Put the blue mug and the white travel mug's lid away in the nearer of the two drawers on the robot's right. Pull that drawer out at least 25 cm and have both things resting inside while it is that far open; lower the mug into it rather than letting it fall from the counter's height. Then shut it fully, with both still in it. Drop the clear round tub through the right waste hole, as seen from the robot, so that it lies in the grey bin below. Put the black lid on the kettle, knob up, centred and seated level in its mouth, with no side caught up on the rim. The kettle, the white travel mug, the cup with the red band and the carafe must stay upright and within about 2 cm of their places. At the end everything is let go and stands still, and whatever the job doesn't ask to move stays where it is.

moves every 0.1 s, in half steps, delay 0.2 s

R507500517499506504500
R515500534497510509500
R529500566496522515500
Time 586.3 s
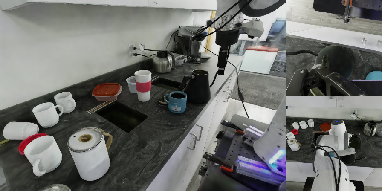C528 R585551396518598512448519416088e660467308

R539500595495528519500
R552500623491536522482
R561502642490540524482
R568506651488542524484
R571510657487544522494
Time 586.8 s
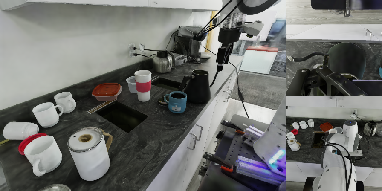C528 R591552408507600506433509426081e656465309

R571514655485544523500
R569518653485546523500
R574526648485546523500
R578532648487546522500
R582540633491542520500
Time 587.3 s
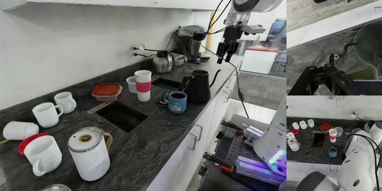C528 R605554434490600499414491450070e647456324

R581546619495540519500
R580554597501534516500
R577558579504532514500
R584572568510534511500
R591582563516536510500
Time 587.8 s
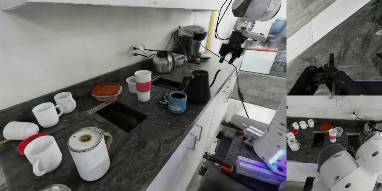C528 R620562454476597500406477476070e638452343

R595590562519540505500
R596598558521540503500
R587594553518538499500
R579588550517536495500
R573580549515534494500
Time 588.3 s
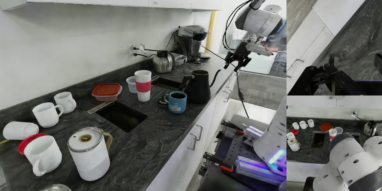C528 R636577465471594517405470499070e631453357

R571574550515532494500
R571570552517530493500
R572570556517530493500
R572572556519532493500
R572574558519532493500
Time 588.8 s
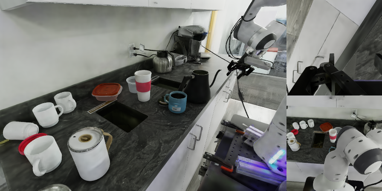C528 R648591472476591533407469518070e621458373

R572576559521534495500
R572576561521534495500
R575580565524534496500
R577582567524534496500
R576586569524534498500
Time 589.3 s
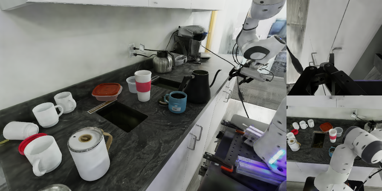C528 R659605480486586549413465535070e616468389

R572588572527532502500
R564586573525526502500
R560584572523522503500
R547572566516516499500
R534560559512510498500
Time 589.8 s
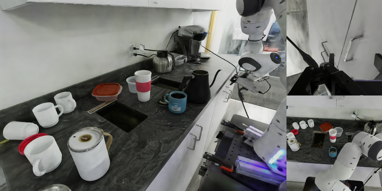C528 R670620490497577563424457548070e616482404

R519536544508504497500
R511518531506500497500
R507504521
R506496515
R506494511
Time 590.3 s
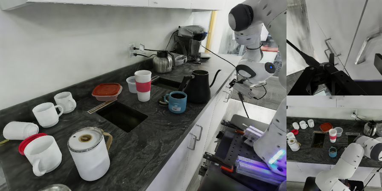C528 R674629497500575567426455551070e616493412

R505496507
R505498505
hold
hold
hold
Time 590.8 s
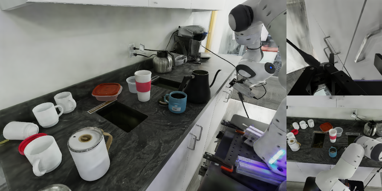C528 R675629498501573568426454550070e616494412

hold
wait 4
R498514511
R497532523
R498550537
R501564546
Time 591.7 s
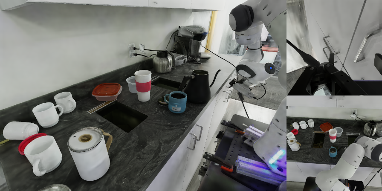C528 R675629499500573568426454549070e617495412

R505566546
R509560543
R509544531
R509526521498506500500
R508514511498506500500
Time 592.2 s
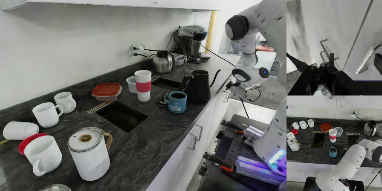C528 R674637506499572569425454548070e617503416

R507506505498506500500
R514506498496506501500
R519508493496506501500
R526510486
R529510481
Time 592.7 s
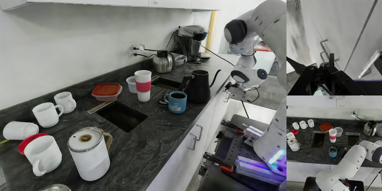C528 R674640508500572569425454548070e617506418

R545508467
R559506452494502499500
R580506433493502497500
R598506414491502495500
R595506412491502493500
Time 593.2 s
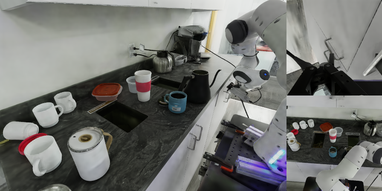C528 R679640506501572569427453549070e619507418

R586506418491502493500
R559506436491500495500
R529504455493498497500
R507488456491496495500
R496472452491496493500
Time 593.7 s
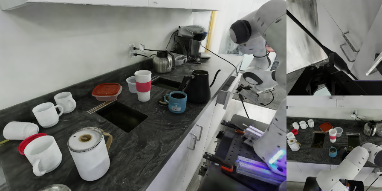C528 R693640497505573568427456553070e623506418

R484448438486494490500
R476426427484492486500
R455396420481484481500
R435372419480478477500
R413352421480470477460
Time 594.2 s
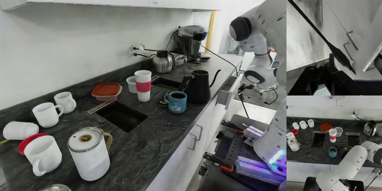C528 R693636492508576565424463553070e621501415

R398342419480466477460
R389354422480462479460
R383368425481458483460
R371410437478454489460
R363442451477450496461
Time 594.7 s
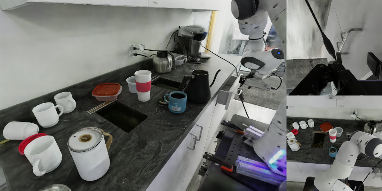C528 R681613483511582556411484542044e611481402

R356470462476448500470
R356486470476450502479
R374506471480458503488
R394518470484466502500
R428542465490478504500
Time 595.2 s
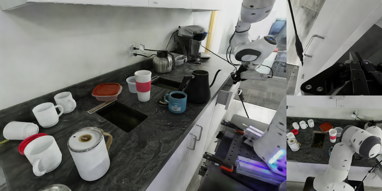C528 R656605479498589546401491512001e609468389

R452562463492488503500
R476560465496492503500
R493556471
R508536476
R515518479
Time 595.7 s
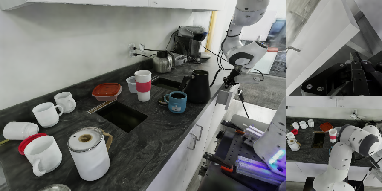C528 R644612475492591541400490502000e606469389

R518506483
R518500483
R525498476498500500500
R533498466496502499500
R553498449489504494500
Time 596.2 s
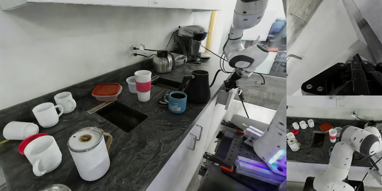C528 R645616472492591541400491501000e606471391

R571498434484506490500
R585498420478510487500
R591498411475512486500
R593496408475514484500
R591496409477514483500
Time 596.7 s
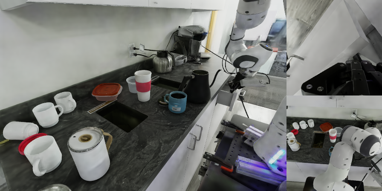C528 R653616468495593536400494503000e607471391

R587496409477514483500
R585496410477514483500
R583494412477514481500
R581494412477514481500
R580496415478514479500
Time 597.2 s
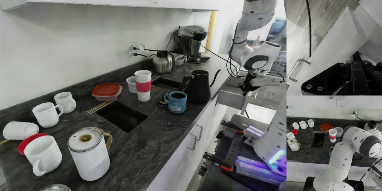C528 R668616456505597523401503510000e609470391

R580498415478514479500
R573500424478512479500
R564500431481510481500
R546500448486508486500
R530498461490506489500
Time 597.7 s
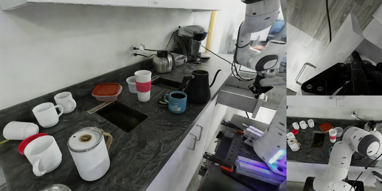C528 R680616445515598512402513515000e608471391

R511492478493504493500
R498488488495502495500
R491484493495502495500
R486484498495502497500
R487488496
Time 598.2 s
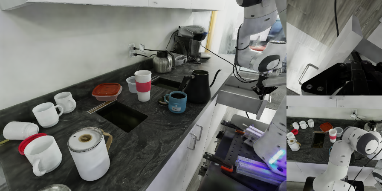C528 R683616442519598509403517517000e605472392

R491492493
R496496488
R498496486
R498496486
R498498486
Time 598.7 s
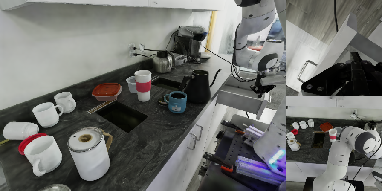C528 R682614444520598509403519517000e603472391

R496498488
R497498492
R497498496
hold
hold
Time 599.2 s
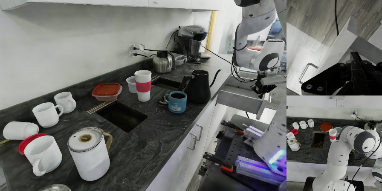C528 R681614442520598507403519517000e602472390

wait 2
R488484512
R475468522
R450452540492492501500
R429444554483482505500
R414440568471470509500
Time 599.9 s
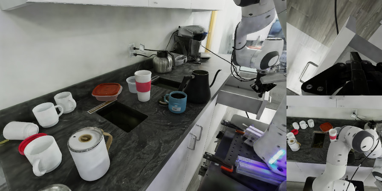C528 R680611443520598505403519516000e600471389

R413440578463462510500
R418442584457458513540
R425442587454456513540
R426446581456456515540
R425452577458458517533
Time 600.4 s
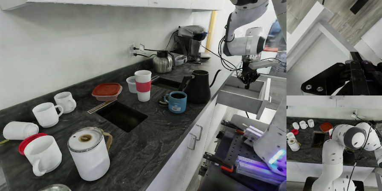C528 R662601454512599488401511492007e594470384

R415456564465458522525
R405458555467456523516
R389454544472456527507
R374452534476458528500
R357448520480458529500
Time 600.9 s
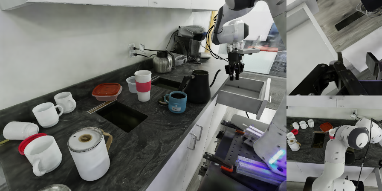C528 R645590463506594466406494467045e595473388

R347446508485460533500
R337442491491462534500
R331436480495464533500
R327432467499468533500
R323432457501470532500
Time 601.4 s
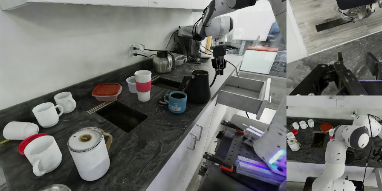C528 R619582464501589455418475448045e594472387

R324434447505472532500
R324438437507474529500
R326442424508476527500
R329444418510478527500
R334448413516478526500
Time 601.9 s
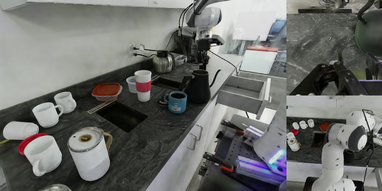C528 R587570457495589455434463435045e597465377

R342452408518478524500
R355458399520480521500
R364462394521480519500
R383470387525482516500
R398476382527482514500
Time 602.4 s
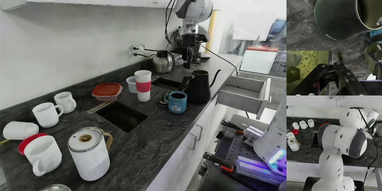C528 R558562442492591460448462423045e604457364

R422482379526486510500
R440488378526488508500
R460496375527490506500
R472502371531490503500
R480512359533490501500
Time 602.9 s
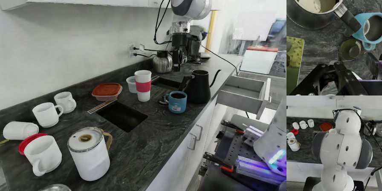C528 R542560422494596473458473413045e618452354

R480518349534490499500
R484528361532490499500
R487534377528492500500
R491540416521494503500
R494542450513496504500
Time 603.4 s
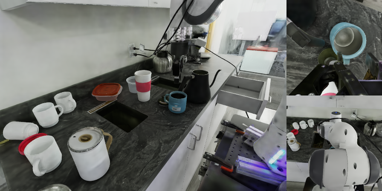C528 R538564397501600492464493407045e632451346

R495528479507498505500
R493512493505500505500
R490500500503500506500
R488496500503500506500
R488496500503500506500
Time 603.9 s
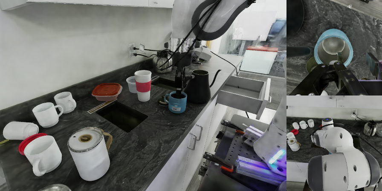C528 R539571388503600498466499406045e634452343

R488496500503500506500
R492496499
R496498499
hold
hold
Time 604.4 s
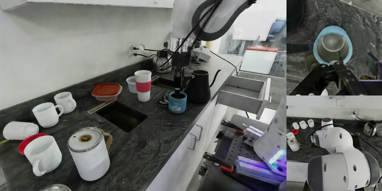C528 R537570388501600500466500406045e634452343

hold
hold
hold
hold
hold
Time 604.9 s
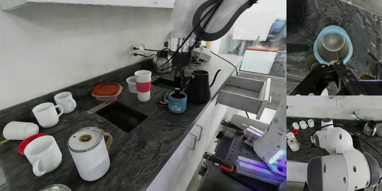C528 R537570388500600500466500406045e634452343

hold
R500524498
R498548498
R498570500
R498584502
R497580505
R495570507
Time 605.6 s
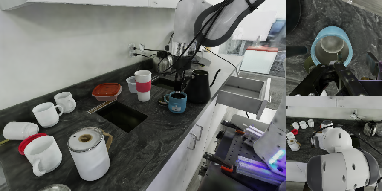C528 R537575387499600501466500406045e632451343

R495546507
R493528507
R493514505
R495508505
R495506505
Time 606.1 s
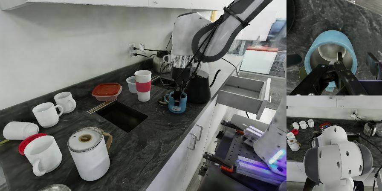C528 R538585387500600501466501406045e625451345

R495506505
R495506505496500501460
R494504503498498498460
R492502503498498498460
R494500501500498500467
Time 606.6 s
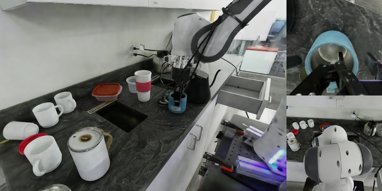C528 R538585388500600500465500406038e625451346

R496500499500498500476
R497500496500498500486
R501500496500500500490
R502500498500500500490
R502500498500500500490
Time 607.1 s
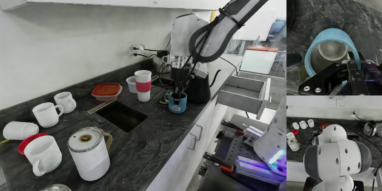C528 R537585388500600500466500406010e624451346

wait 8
R502476498
R502454498
R504416499
R502382502
R503356506
R507346507502504502490
R516346512502506500490
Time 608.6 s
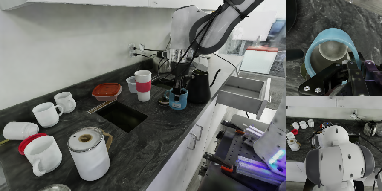C528 R537577387500600498466499406010e629451345

R523350517502508500490
R534354525502512498490
R541356532501516496490
R555380540499522496490
R562400547499526494490
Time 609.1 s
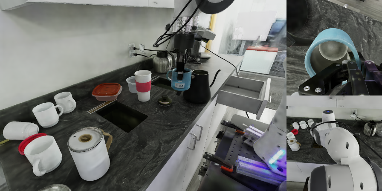C528 R539552389500600496465497406010e643453340

R583432562499534492490
R599452577496540490490
R619468597496544490490
R631476611498548488490
R638482618500548488490
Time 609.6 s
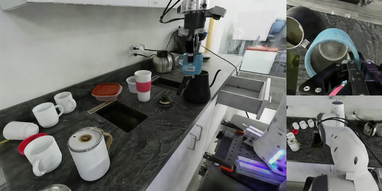C528 R551539397502600492450494414010e649455337

R640484620502548486490
R640486620501548484490
R639488622501548484490
R637494626501548482490
R636496630501548480490
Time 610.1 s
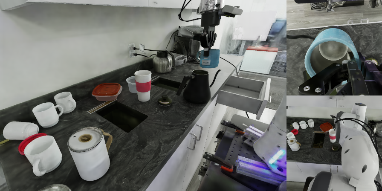C528 R576539417503599487428493431010e650455335

R638504630501546478490
R640510630501546478490
R641524626501544478490
R641534626503542479490
R639550622505538481490
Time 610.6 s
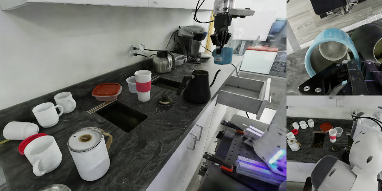C528 R600541438505599484411497454010e643453340

R636560616507536483490
R630572603508532487490
R622580594509528491490
R614592581509526494490
R609602574512524496490
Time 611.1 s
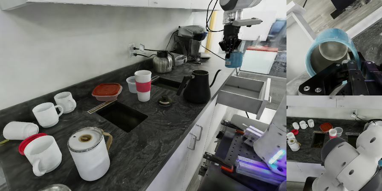C528 R625554455507599485403504477010e632452352

R607618564512520498490
R606632556512518500490
R607644548514516500490
R610652545514516500490
R608656542512514502490
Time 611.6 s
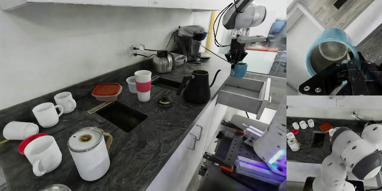C528 R643574466503600491400502492010e622456367

R606658540512514502490
R585650535510510500490
R566642534506508499490
R540630532
R521622531
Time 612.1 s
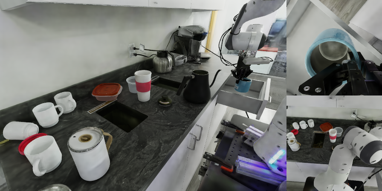C528 R660603470500600499400500502010e616466387

R512600526
R510580523
R511556520
R511540519
R511524517
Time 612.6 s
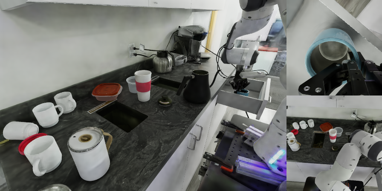C528 R663623472501600498400501503010e616478401

R508512515
R506506513
R506504511
R506506511
R506506509
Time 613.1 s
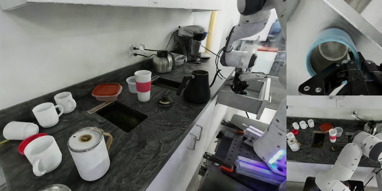C528 R663626473501600498400501503010e617481403

R507504509504500501525
R505504505502500502525
R502504502502500502525
R500504498500500500516
R498504498500500500507
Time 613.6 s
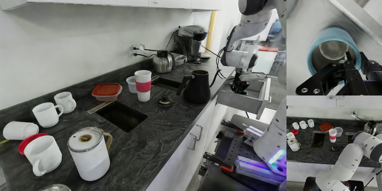C528 R664627474500600500400500503023e618481403

R498502498
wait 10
R500476498
R500454498
R497418496
R491386493498498502500
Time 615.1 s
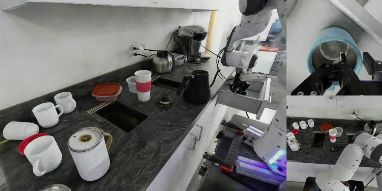C528 R665627474500600501400500503035e618480403

R470362476499494508500
R453348461500490514500
R433356446503486518500
R419368438503484520500
R389386437505480519505
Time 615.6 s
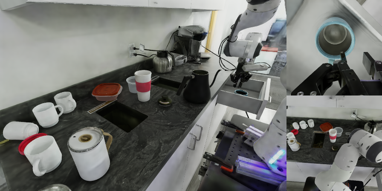C528 R664608477499600504400499498035e618471394

R365400440505476521505
R341416444507474519500
R328428450507472519500
R321440453507472517500
R321446459509472517500
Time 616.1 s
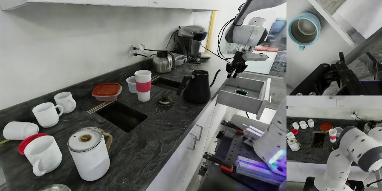C528 R643590472487599509402489484040e621459375

R326452465510474515500
R329456468512476514500
R328460473514478514500
R326460475514478512500
R326462475514478512500
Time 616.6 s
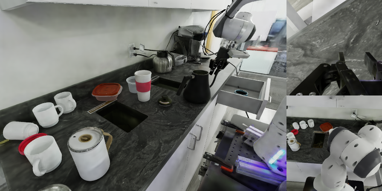C528 R609582468476596511408481465040e621454363

R328462476516478512500
R330464476516480512500
R333466478516478510500
R333466478516478510500
R331464482517478507500
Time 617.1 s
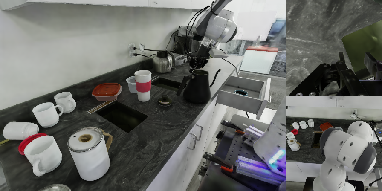C528 R574577466467593516416479450040e618453359

R328466489517478507500
R327472495517478505500
R324480499517478505500
R322486504517480505500
R331492506515482504500
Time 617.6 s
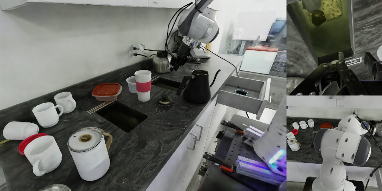C528 R541570461459589521425481436040e611454359

R339498509515482504500
R357506515513486504500
R369512517513488504500
R400520520509492503500
R423528522506494501500
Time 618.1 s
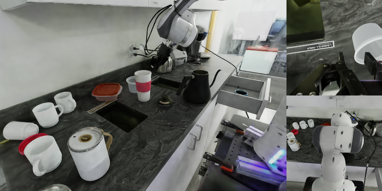C528 R511568459454585524434485427040e600458363

R453520522
R473512518
R484502513
R489496508
R491494506
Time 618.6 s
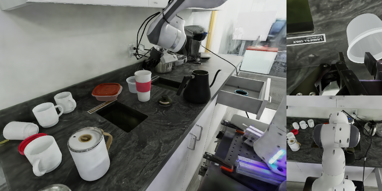C528 R501573461453585525436487425040e592462367

R490494504
R492496503
R494500501
hold
hold
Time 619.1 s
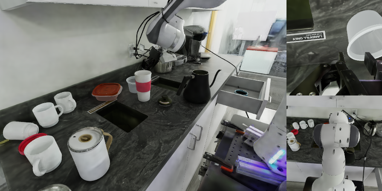C528 R500572462452584526436487424040e592463368

hold
hold
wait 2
R495512505
R487526510
R478544518
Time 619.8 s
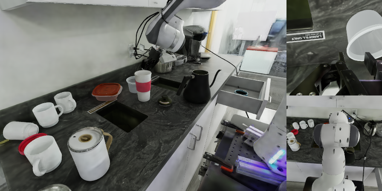C528 R499572462452584526436487424040e591463368

R470558525
R470558527
R472552527
R475540524
R479530520
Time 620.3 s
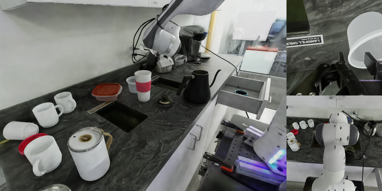C528 R496580463452585524437486424040e587467372

R484516515
R490506512
R495500509
R499498506
R501498504
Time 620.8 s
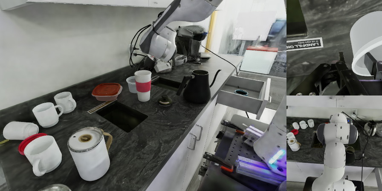C528 R493585466453585524437486424040e583471376

hold
R500500502502500500460
R500500502502500500460
R500500500500500500463
R500500500500500500472
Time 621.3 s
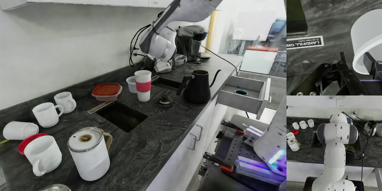C528 R492585466452584525437487424033e583471376

R500500500500500500481
R500500500500500500491
R500500500500500500495
R500500500500500500495
R500500500500500500495
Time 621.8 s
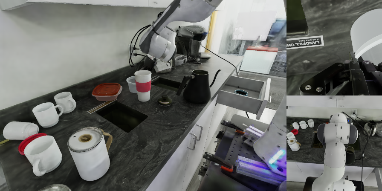C528 R492585466452584525437487424005e583471376

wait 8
R502478500
R502458500
R517426505
R536402511
R582400519496498499495
R621406525494498499495
R661434531493496497495
R683458532495492495495
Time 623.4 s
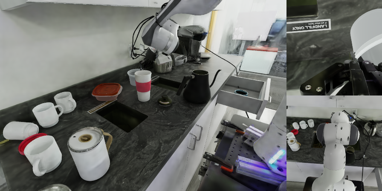C528 R496573472451583528437488424005e587468374

R688488527493490497495
R684508522494488499495
R663534517494488499495
R642552514494490499495
R597574501494492501495
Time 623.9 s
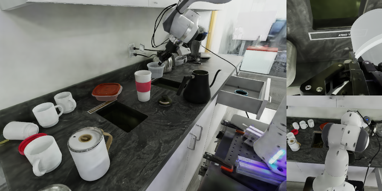C528 R529568485452584526439489422005e600462374

R562594494496492501495
R524606488496494501495
R504610487496496501495
R497592492
R494570499
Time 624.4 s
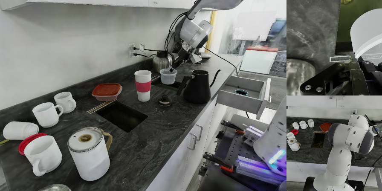C528 R546583487451584523442487420005e603464380

R495538507
R495512509
R497498509
R497492507
R499494504500500502530
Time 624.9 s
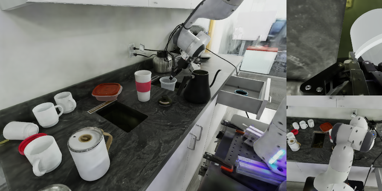C528 R546595486451585521442487419005e600469386

R498494502500500500530
R498496500500500500529
R500498498500500500520
R500498498500500500511
hold
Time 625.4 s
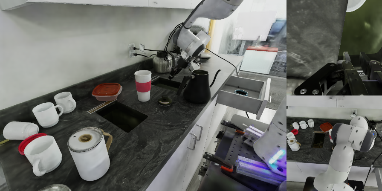C528 R546595487451584522442487419028e600469386

hold
hold
hold
hold
hold
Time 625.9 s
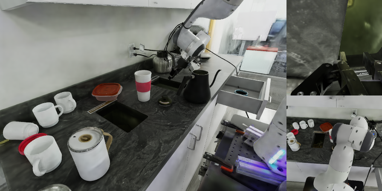C528 R546594487451584522442487419035e600469386

hold
hold
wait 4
R499478496
R499456492
R487428468495496497500
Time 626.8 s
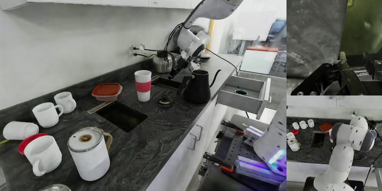C528 R546594487451584522442487419035e600468385

R478410441491492491500
R468408398485486484500
R462414364482482478500
R469434339482482473530
R477452326485484468530
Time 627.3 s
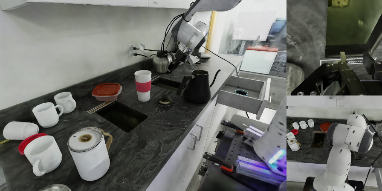C528 R540582481453586518446488417035e602463377

R486468322488486463527
R492478321490486461518
R497482324492486461510
R499484328492486461500
R500488334494486460500
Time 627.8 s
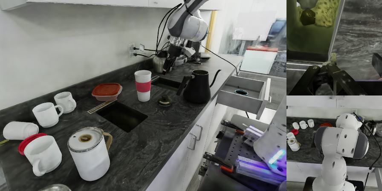C528 R531573451470595507455492411064e607455361

R499492340494488460500
R501504362496490464500
R504514384497492468500
R511528425498496476500
R516536459499498482500
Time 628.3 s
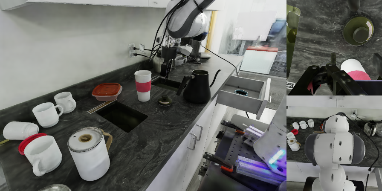C528 R526572419491600500465496407065e612452350

R520528487502500488500
R518520501502502489500
R511512506503504491500
R507508509503504493500
R507508509503504493500
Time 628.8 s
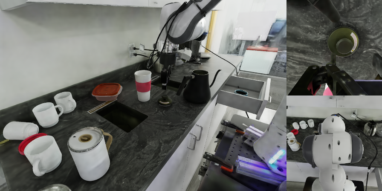C528 R526576411497600498467497406065e612452349

R507508509503502493500
R505506507
R503504506
hold
hold
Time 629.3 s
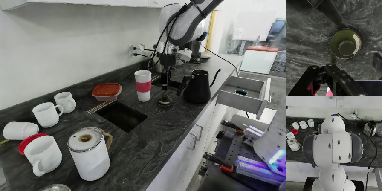C528 R527577411499600500466500406065e611452349

R498496502
R498496502
hold
hold
hold
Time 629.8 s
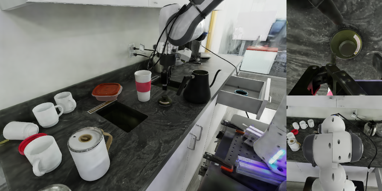C528 R527576412500600500466500406065e611452350

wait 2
R500524502
R499548504
R497570507
R495584509
R495578507
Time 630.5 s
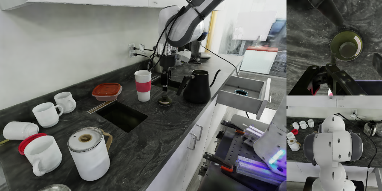C528 R528579412501600499466499406065e609453351

R497566505
R498540502
R498520500
R498506500503500506500
R498500500503500506500
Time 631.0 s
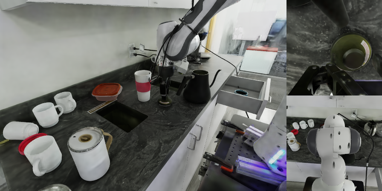C528 R527591413502600498466499406065e602455357

R500500500503500506500
R500500500503500506500
R502500498503500504460
R504500497500500502460
R504498497500500502460
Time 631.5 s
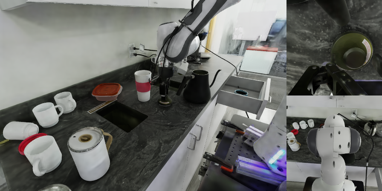C528 R526592413501600499466499406064e602456357

R504496497500500502460
R504494497500500502460
R504494497500500500462
R502494500500500500462
R500496500500500500462
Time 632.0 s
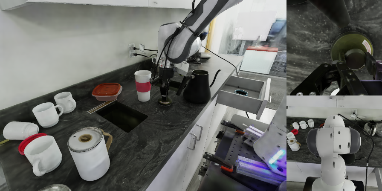C528 R527592413500600500466500406038e602456357

hold
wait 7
R500478500
R500458500
R502422500
R500394500
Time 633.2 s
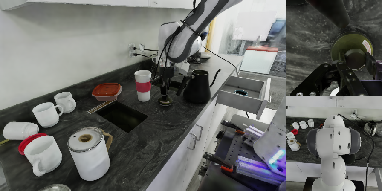C528 R527591413500600500466500406038e604455356

R504372501
R508364501498502500490
R524352498498504500490
R536342498498508500490
R556354497498510502490
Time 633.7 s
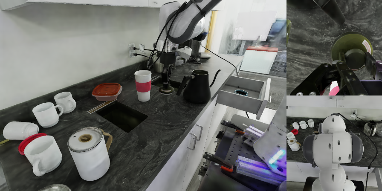C528 R528572413501600500466500406038e613452348

R569366499498512502490
R596404503498514502490
R615432508500514502490
R621464511500514502490
R625484513500512500490
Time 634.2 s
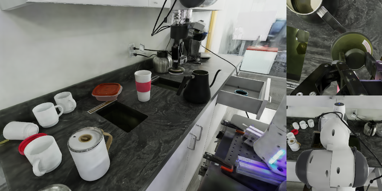C528 R541547413500600500459500409038e628451337

R603494510502508500490
R580498510
R547498505
R525500504
R513498504
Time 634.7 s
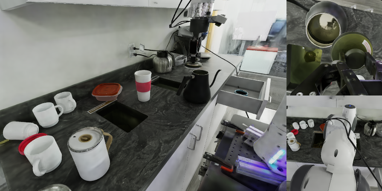C528 R560544415499600498452498413038e639453328

R507498507
R506498509
R506498509
R504498510
R503498506
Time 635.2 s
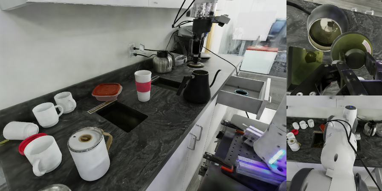C528 R562544415499600499452499412038e640454326

R501498506
R499498504
R499498504
R498498502
R498498502
R498498502
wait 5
R514506514
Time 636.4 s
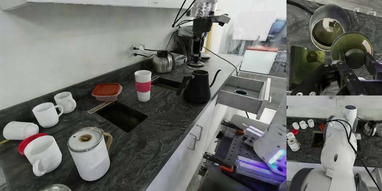C528 R562544416500600500453500412038e640454326

R532512525
R551518539
R560526547
R549532539
R533538527
R514540514
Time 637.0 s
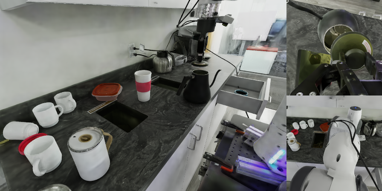C528 R570545421500600500452500412038e640454327

R503542506
R498542502
R498542502
R498542502
R498542502
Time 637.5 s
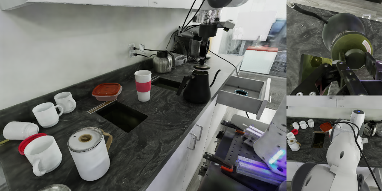C528 R573550424501600499452500412038e639453328

R498532502
R498522502
R498514502
R498512502
R500510500
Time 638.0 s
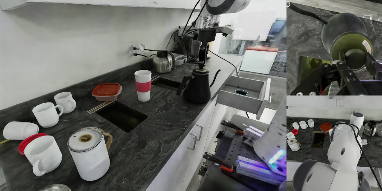C528 R573554424501600499453500412038e638453330

R500508498
hold
hold
hold
R500500498500500500520
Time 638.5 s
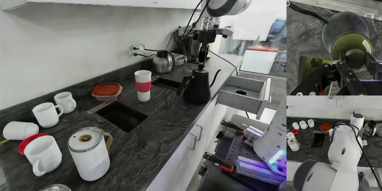C528 R573556424500600500452500412038e638453330

R500500498500500500520
R500500498500500500520
R500500498500500500514
R500498498500502500506
hold
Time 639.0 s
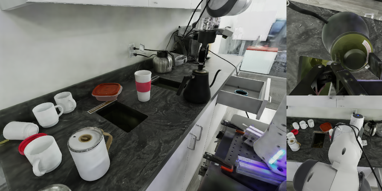C528 R573556424500600500453500412055e638453330

hold
hold
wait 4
R500476498
R498452498
R477440481496498501500
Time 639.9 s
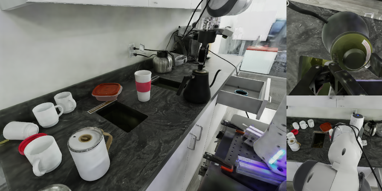C528 R573556424500600500452500412058e639453330

R456436466494498499500
R415448436488498502500
R383464413482498503500
R356474397478496503488
R345480391476496502488
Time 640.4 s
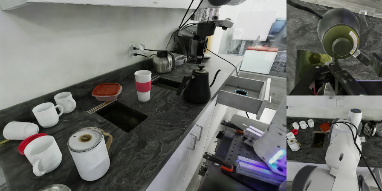C528 R567547419498600499453499412058e640454328

R337486390474498500490
R333490391473498498500
R331494391475500496500
R329496391475502494500
R329500389474504492500
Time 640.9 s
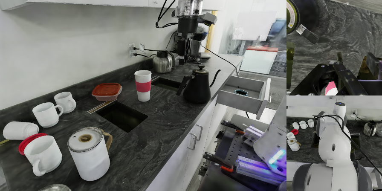C528 R539543398495599490455489412046e635452332

R328504387476506492500
R330508383478510489500
R331510379482512489500
R338512370486516490500
R343512363489520492500
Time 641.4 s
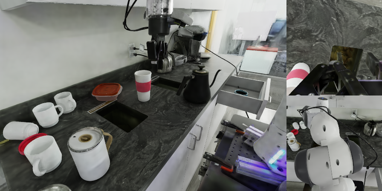C528 R510542377497598482451482415046e620451340

R348512358493524495500
R352512357498526498500
R360516358502528502500
R366518359506530501500
R373524362509530503500
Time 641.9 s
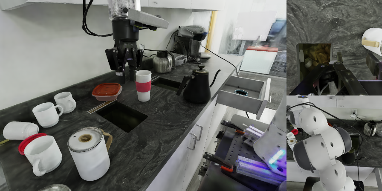C528 R485542350496598481439483423046e604454343

R376530366509530503500
R386540382505528503500
R395548397502524502500
R418558430500518500500
R436562455500512498500
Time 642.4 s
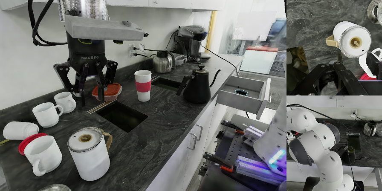C528 R466544324489599490426486434046e591458342

R456550479498506498500
R470534493
R479520497
R484512499
R486512498
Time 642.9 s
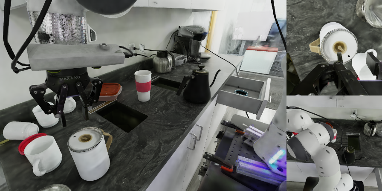C528 R458551317488599492423486438046e582462341

R488514498
R489516498
R494512499
R496506499
hold
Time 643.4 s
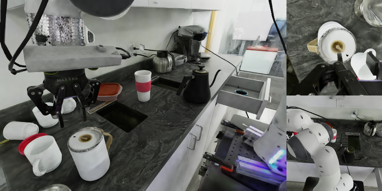C528 R457552317488599491422485439046e581463341

R502496500
R506496499
R506498499
R508498499
R506498501
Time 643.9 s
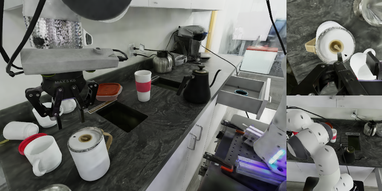C528 R455553317488599491422485439046e579464342

R507498503
R507498503
R504498501
R504498501
R504498499
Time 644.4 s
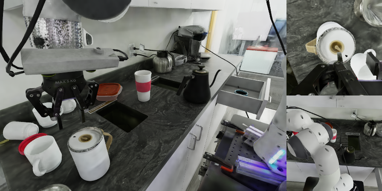C528 R456553317489599491422485439046e579464342

R504498499
R504498499
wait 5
R500524502
R496546501
R492566501
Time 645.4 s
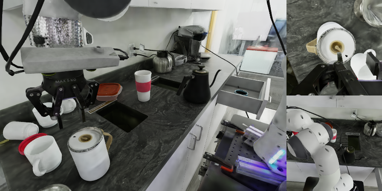C528 R456553316489599491422486439046e579464342

R482580501
R476574502
R474562502
R474546500
R476536500
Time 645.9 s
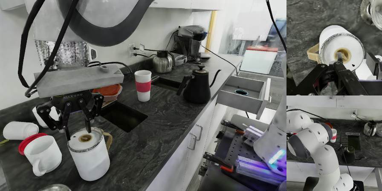C528 R458563316491599491422487438046e578465342

R478524499
R480518499
R480514499
R480512499
R480512499
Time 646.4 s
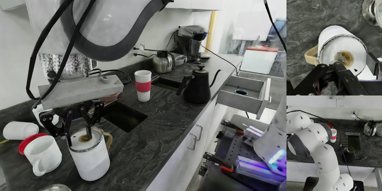C528 R457567316491599490422487438046e576467343

R480512499
R484510499501502504472
R488508500500502502472
R492504499500502500474
R496500501500500500484
R498500500500500498486
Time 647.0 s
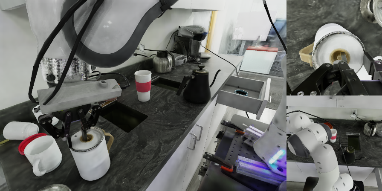C528 R455568316489599491422485439033e575467342

R498500498500500498486
R498500498500500498486
hold
hold
hold
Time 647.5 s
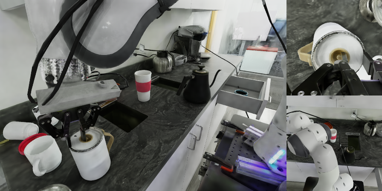C528 R454568316488599491422485439032e574468342

hold
R504498499
R504498499
hold
hold
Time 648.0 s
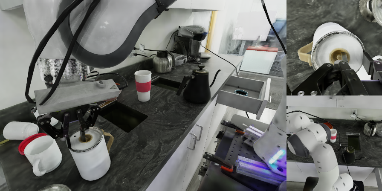C528 R454568316489599491422486439032e574468342

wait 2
R502478500
R502460500
R500444500
R502436500
R504450501
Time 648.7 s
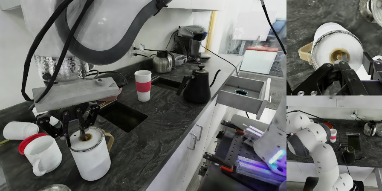C528 R454567316490599491422487439032e574468342

R506466499
R508482499
R508492497
R508494497
R508494497
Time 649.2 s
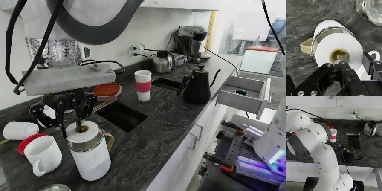C528 R454560317490599492422487439032e575467342

R508494497
R508494499
R508494499
R508498501
R506500501
R505502503
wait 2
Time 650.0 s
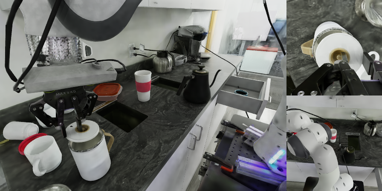C528 R455559316490599491422486439032e576466342

hold
hold
R496500499
hold
hold
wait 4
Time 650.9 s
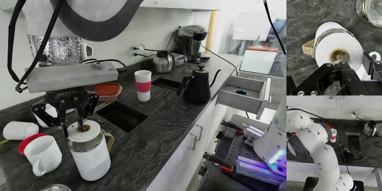C528 R455560316490599491422486439032e577466342

hold
R509484509
R525468516
R561462541498506500490
R601464561500510498490
R641478583499516494490
R667490595499518494490
R680500603499520494490
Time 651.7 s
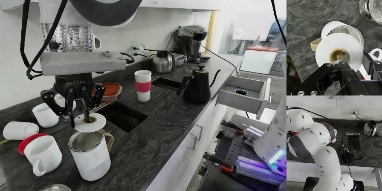C528 R461555322489599489420485442032e584462342

R685506607499522496490
R687508606499522496490
R684506603500522498490
R682504599500522498490
R679504595498520498490
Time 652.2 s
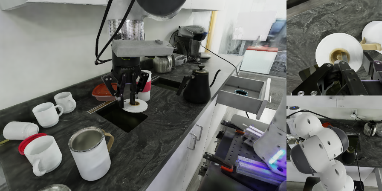C528 R490555341494599487413488453032e607453340

R679504593498520498490
R678504591497520496490
R680502587497520496490
R677500585497520496490
R675500586497520496490
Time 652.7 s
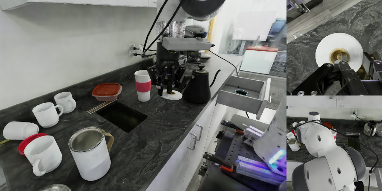C528 R521558362494599486407490466032e631452334

R676500588499520496490
R676500590501520494490
R676500592501520494490
R674500592501520494490
R674502592501520494490
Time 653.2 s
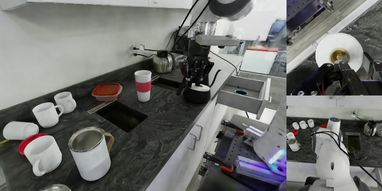C528 R552560380494598484402491481032e648456324

R672504592501520492490
R670506593501518492490
R667512597500518490490
R666518601500518490490
R664526606498520488490
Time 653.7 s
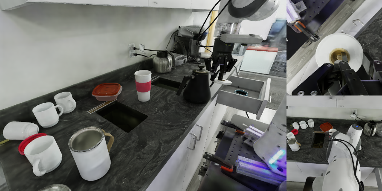C528 R583562398493598484400492495032e653461315

R662532614500520486490
R658538627500520486490
R657546635499518484490
R658554639499518482490
R660562643499516480490
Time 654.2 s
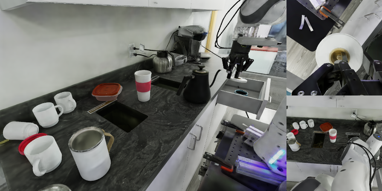C528 R611568415491599486401492508032e648458317

R660568645499516478490
R659574647499516478490
R653580648499516478490
R647586649499516480490
R643592652499514480490
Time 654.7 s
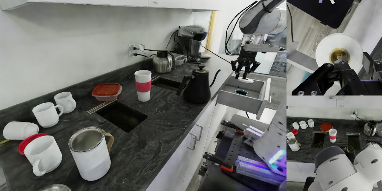C528 R637579436493599489402495521032e638453341

R644596654501512478490
R644602654501512478490
R639604652501512480490
R633606653499510482490
R630608654499510484490
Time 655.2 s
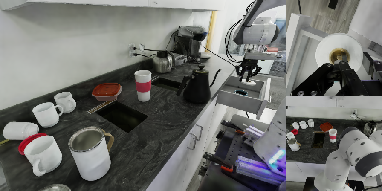C528 R660593460497600494406499533032e624459375

R625610652502510486490
R621610653502510488490
R599618630502508489490
R578626609501506492490
R545634578
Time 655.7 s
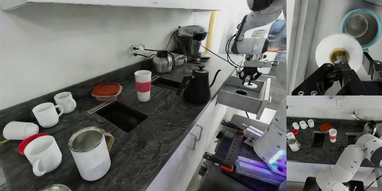C528 R683610482504600497410505542032e624479402

R523636555
R508616539
R501594532
R498566529
R498548527
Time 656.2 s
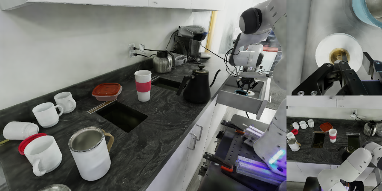C528 R691632491506600496411507545032e630498414

R497532523
R497522521
R497516517
R497514517
R496512515
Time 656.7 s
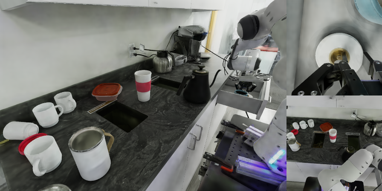C528 R692638492507600496411508544032e631504417

R494514515
R496514511500500500514
R497510509500500500514
R501506504500500500514
R502502502500500500507
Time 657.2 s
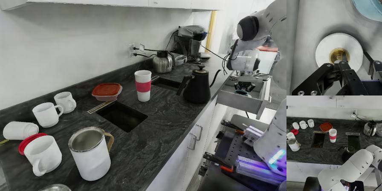C528 R691639494506600497410507544036e632505417

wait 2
R500498498
R497498496
R497498496
R497498496
R499498496
R499496496
R499496496
R499498496
R499496496
R499498496
R499498496
R499498496
R499498496
R499498496
R500496498
R500496498
R500496498
hold
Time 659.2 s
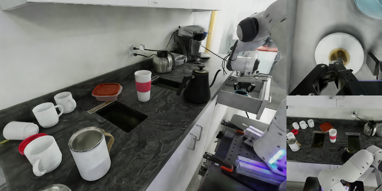C528 R691640494507600497410507544046e632506417

hold
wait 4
R498478502
R498454502
R499424492503508495500
R497402480507516491500
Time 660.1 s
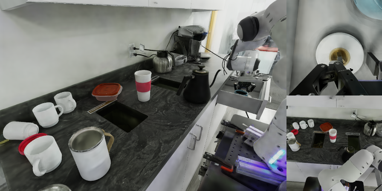C528 R691639494507600497410507544046e631504417

R493406455518536483500
R490418435527550476500
R485434415536562472460
R481442406542568471460
R484442399547572474460
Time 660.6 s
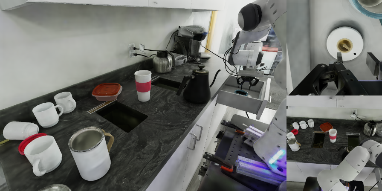C528 R693624491516598505420510560045e625493412

R488436397549572478466
R497434389548574484475
R504432384547574491484
R511434375541572502493
R514436370534572509500
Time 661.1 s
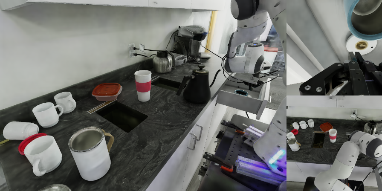C528 R690616474538590520456498590003e611482403

R517442366523570519500
R518446368516568524500
R513456375508562527500
R508462385504558528500
R503488417504548524500
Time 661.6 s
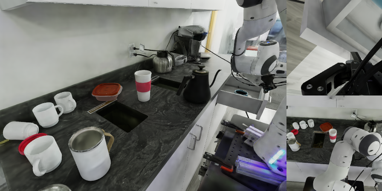C528 R694608447542590515500484599000e607473393

R503510443505538517500
R503540479506524509500
R505558505507514505500
R504548528508508501500
R509530543508504497500
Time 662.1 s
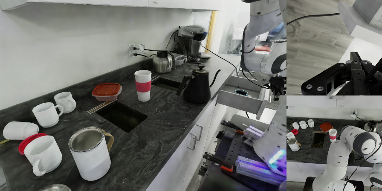C528 R692612428532595503527488595000e605469389

R512508549510502496500
R512496551510500496500
R511492547510500498500
R513490545510500498500
R509490547511500502500
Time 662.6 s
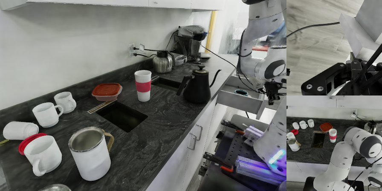C528 R689618429529596504531487594000e610471393

R504490550513498504500
R500490553513498506500
R495488556515498508500
R484486563520500513500
R473486571523500521500
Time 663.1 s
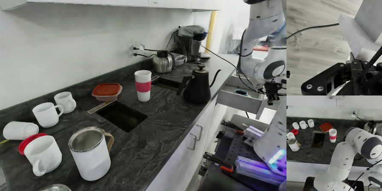C528 R689619430528596505532486594000e612471393

R455486584531502532500
R442484594536502539500
R431484604542504548500
R426482609545502552500
R422482611545502552500
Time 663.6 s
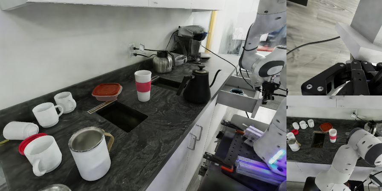C528 R682620435515598515537481591000e621468390

R419480614545504552500
R417480616542504550500
R415482619540504546500
R414482621537504543500
R414486621535504539500
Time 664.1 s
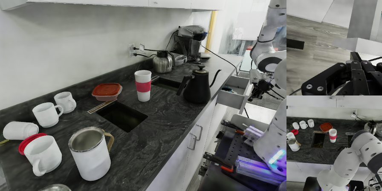C528 R667621447485593534548477585000e628466388

R410492623530504536500
R410498625528504534500
R418504620523504529500
R423506615522504527500
R445506600517504520500
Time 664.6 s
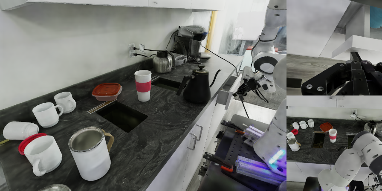C528 R649619462464580548555477580000e630467389

R464506583514504514500
R481506570511504506500
R491506560509506505500
R495506557507506503500
R495506556506506501500
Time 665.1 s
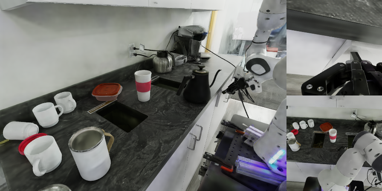C528 R638619471456573552557478579000e628470393

R498506553506506501500
R500506551506506501500
R503506546506506501500
R507506545506506501500
R507506543504506501500
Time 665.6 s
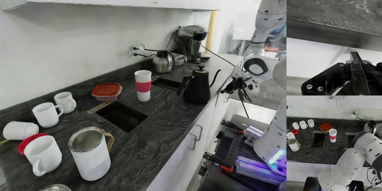C528 R636619473456573553557478579000e628471394

R507506543504506501500
R506506538504504499500
R502504528
R501502516
R496498511
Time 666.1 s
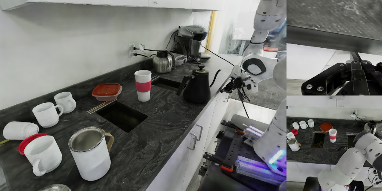C528 R637619477457572555559477577000e628472396

R493496507
R491494506
R491494506
R491494506
R505494493
R519494481
R542494459500500498500
R565496435497500494500
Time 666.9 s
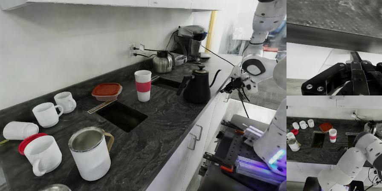C528 R638620478457572555559476577000e628474397

R578498415493500491500
R577496399490498489500
R562492405490496489540
R545486416493496491540
R526482435495496493540
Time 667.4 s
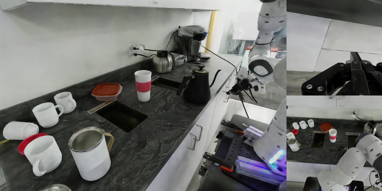C528 R648622472461575554561477576001e629473396

R514482447497494494540
R509484454497494494540
R509486456497494494540
R510486458497496494540
R510486458497496494540
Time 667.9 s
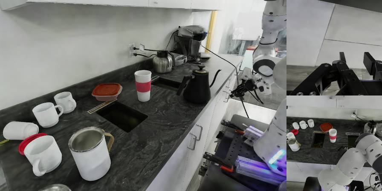C528 R652621468462576553560477576042e630472395

R509484464497496496533
R506486475500498498524
R504490487500500500516
R501496496500500500507
hold
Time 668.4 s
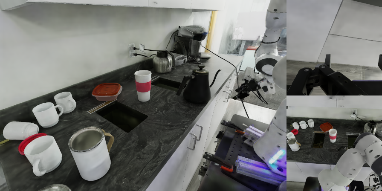C528 R653620463463578551558477578085e631470392

R499506504
R499508504
R499508504
R499508504
R501508504
R501508504
R503506504
R503506504
R503506506
R503504506
R501504504
hold
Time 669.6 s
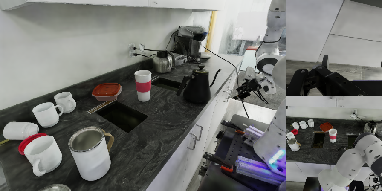C528 R653619462463578551558477578088e631469391

hold
hold
hold
hold
hold
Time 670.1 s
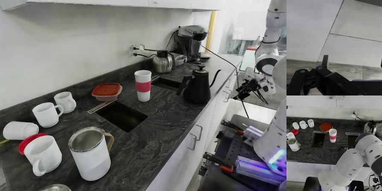C528 R653620462463578550558477578088e631469392

hold
hold
hold
hold
hold
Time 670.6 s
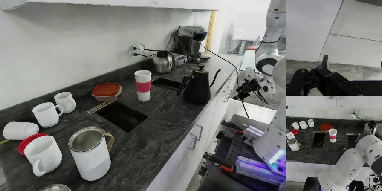C528 R653620463463578550558477578088e631469392

hold
hold
hold
hold
hold
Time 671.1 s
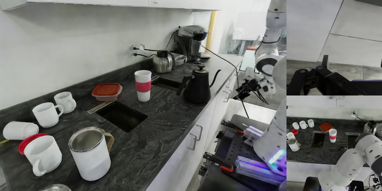C528 R653620463463578550558477578088e631469392

done
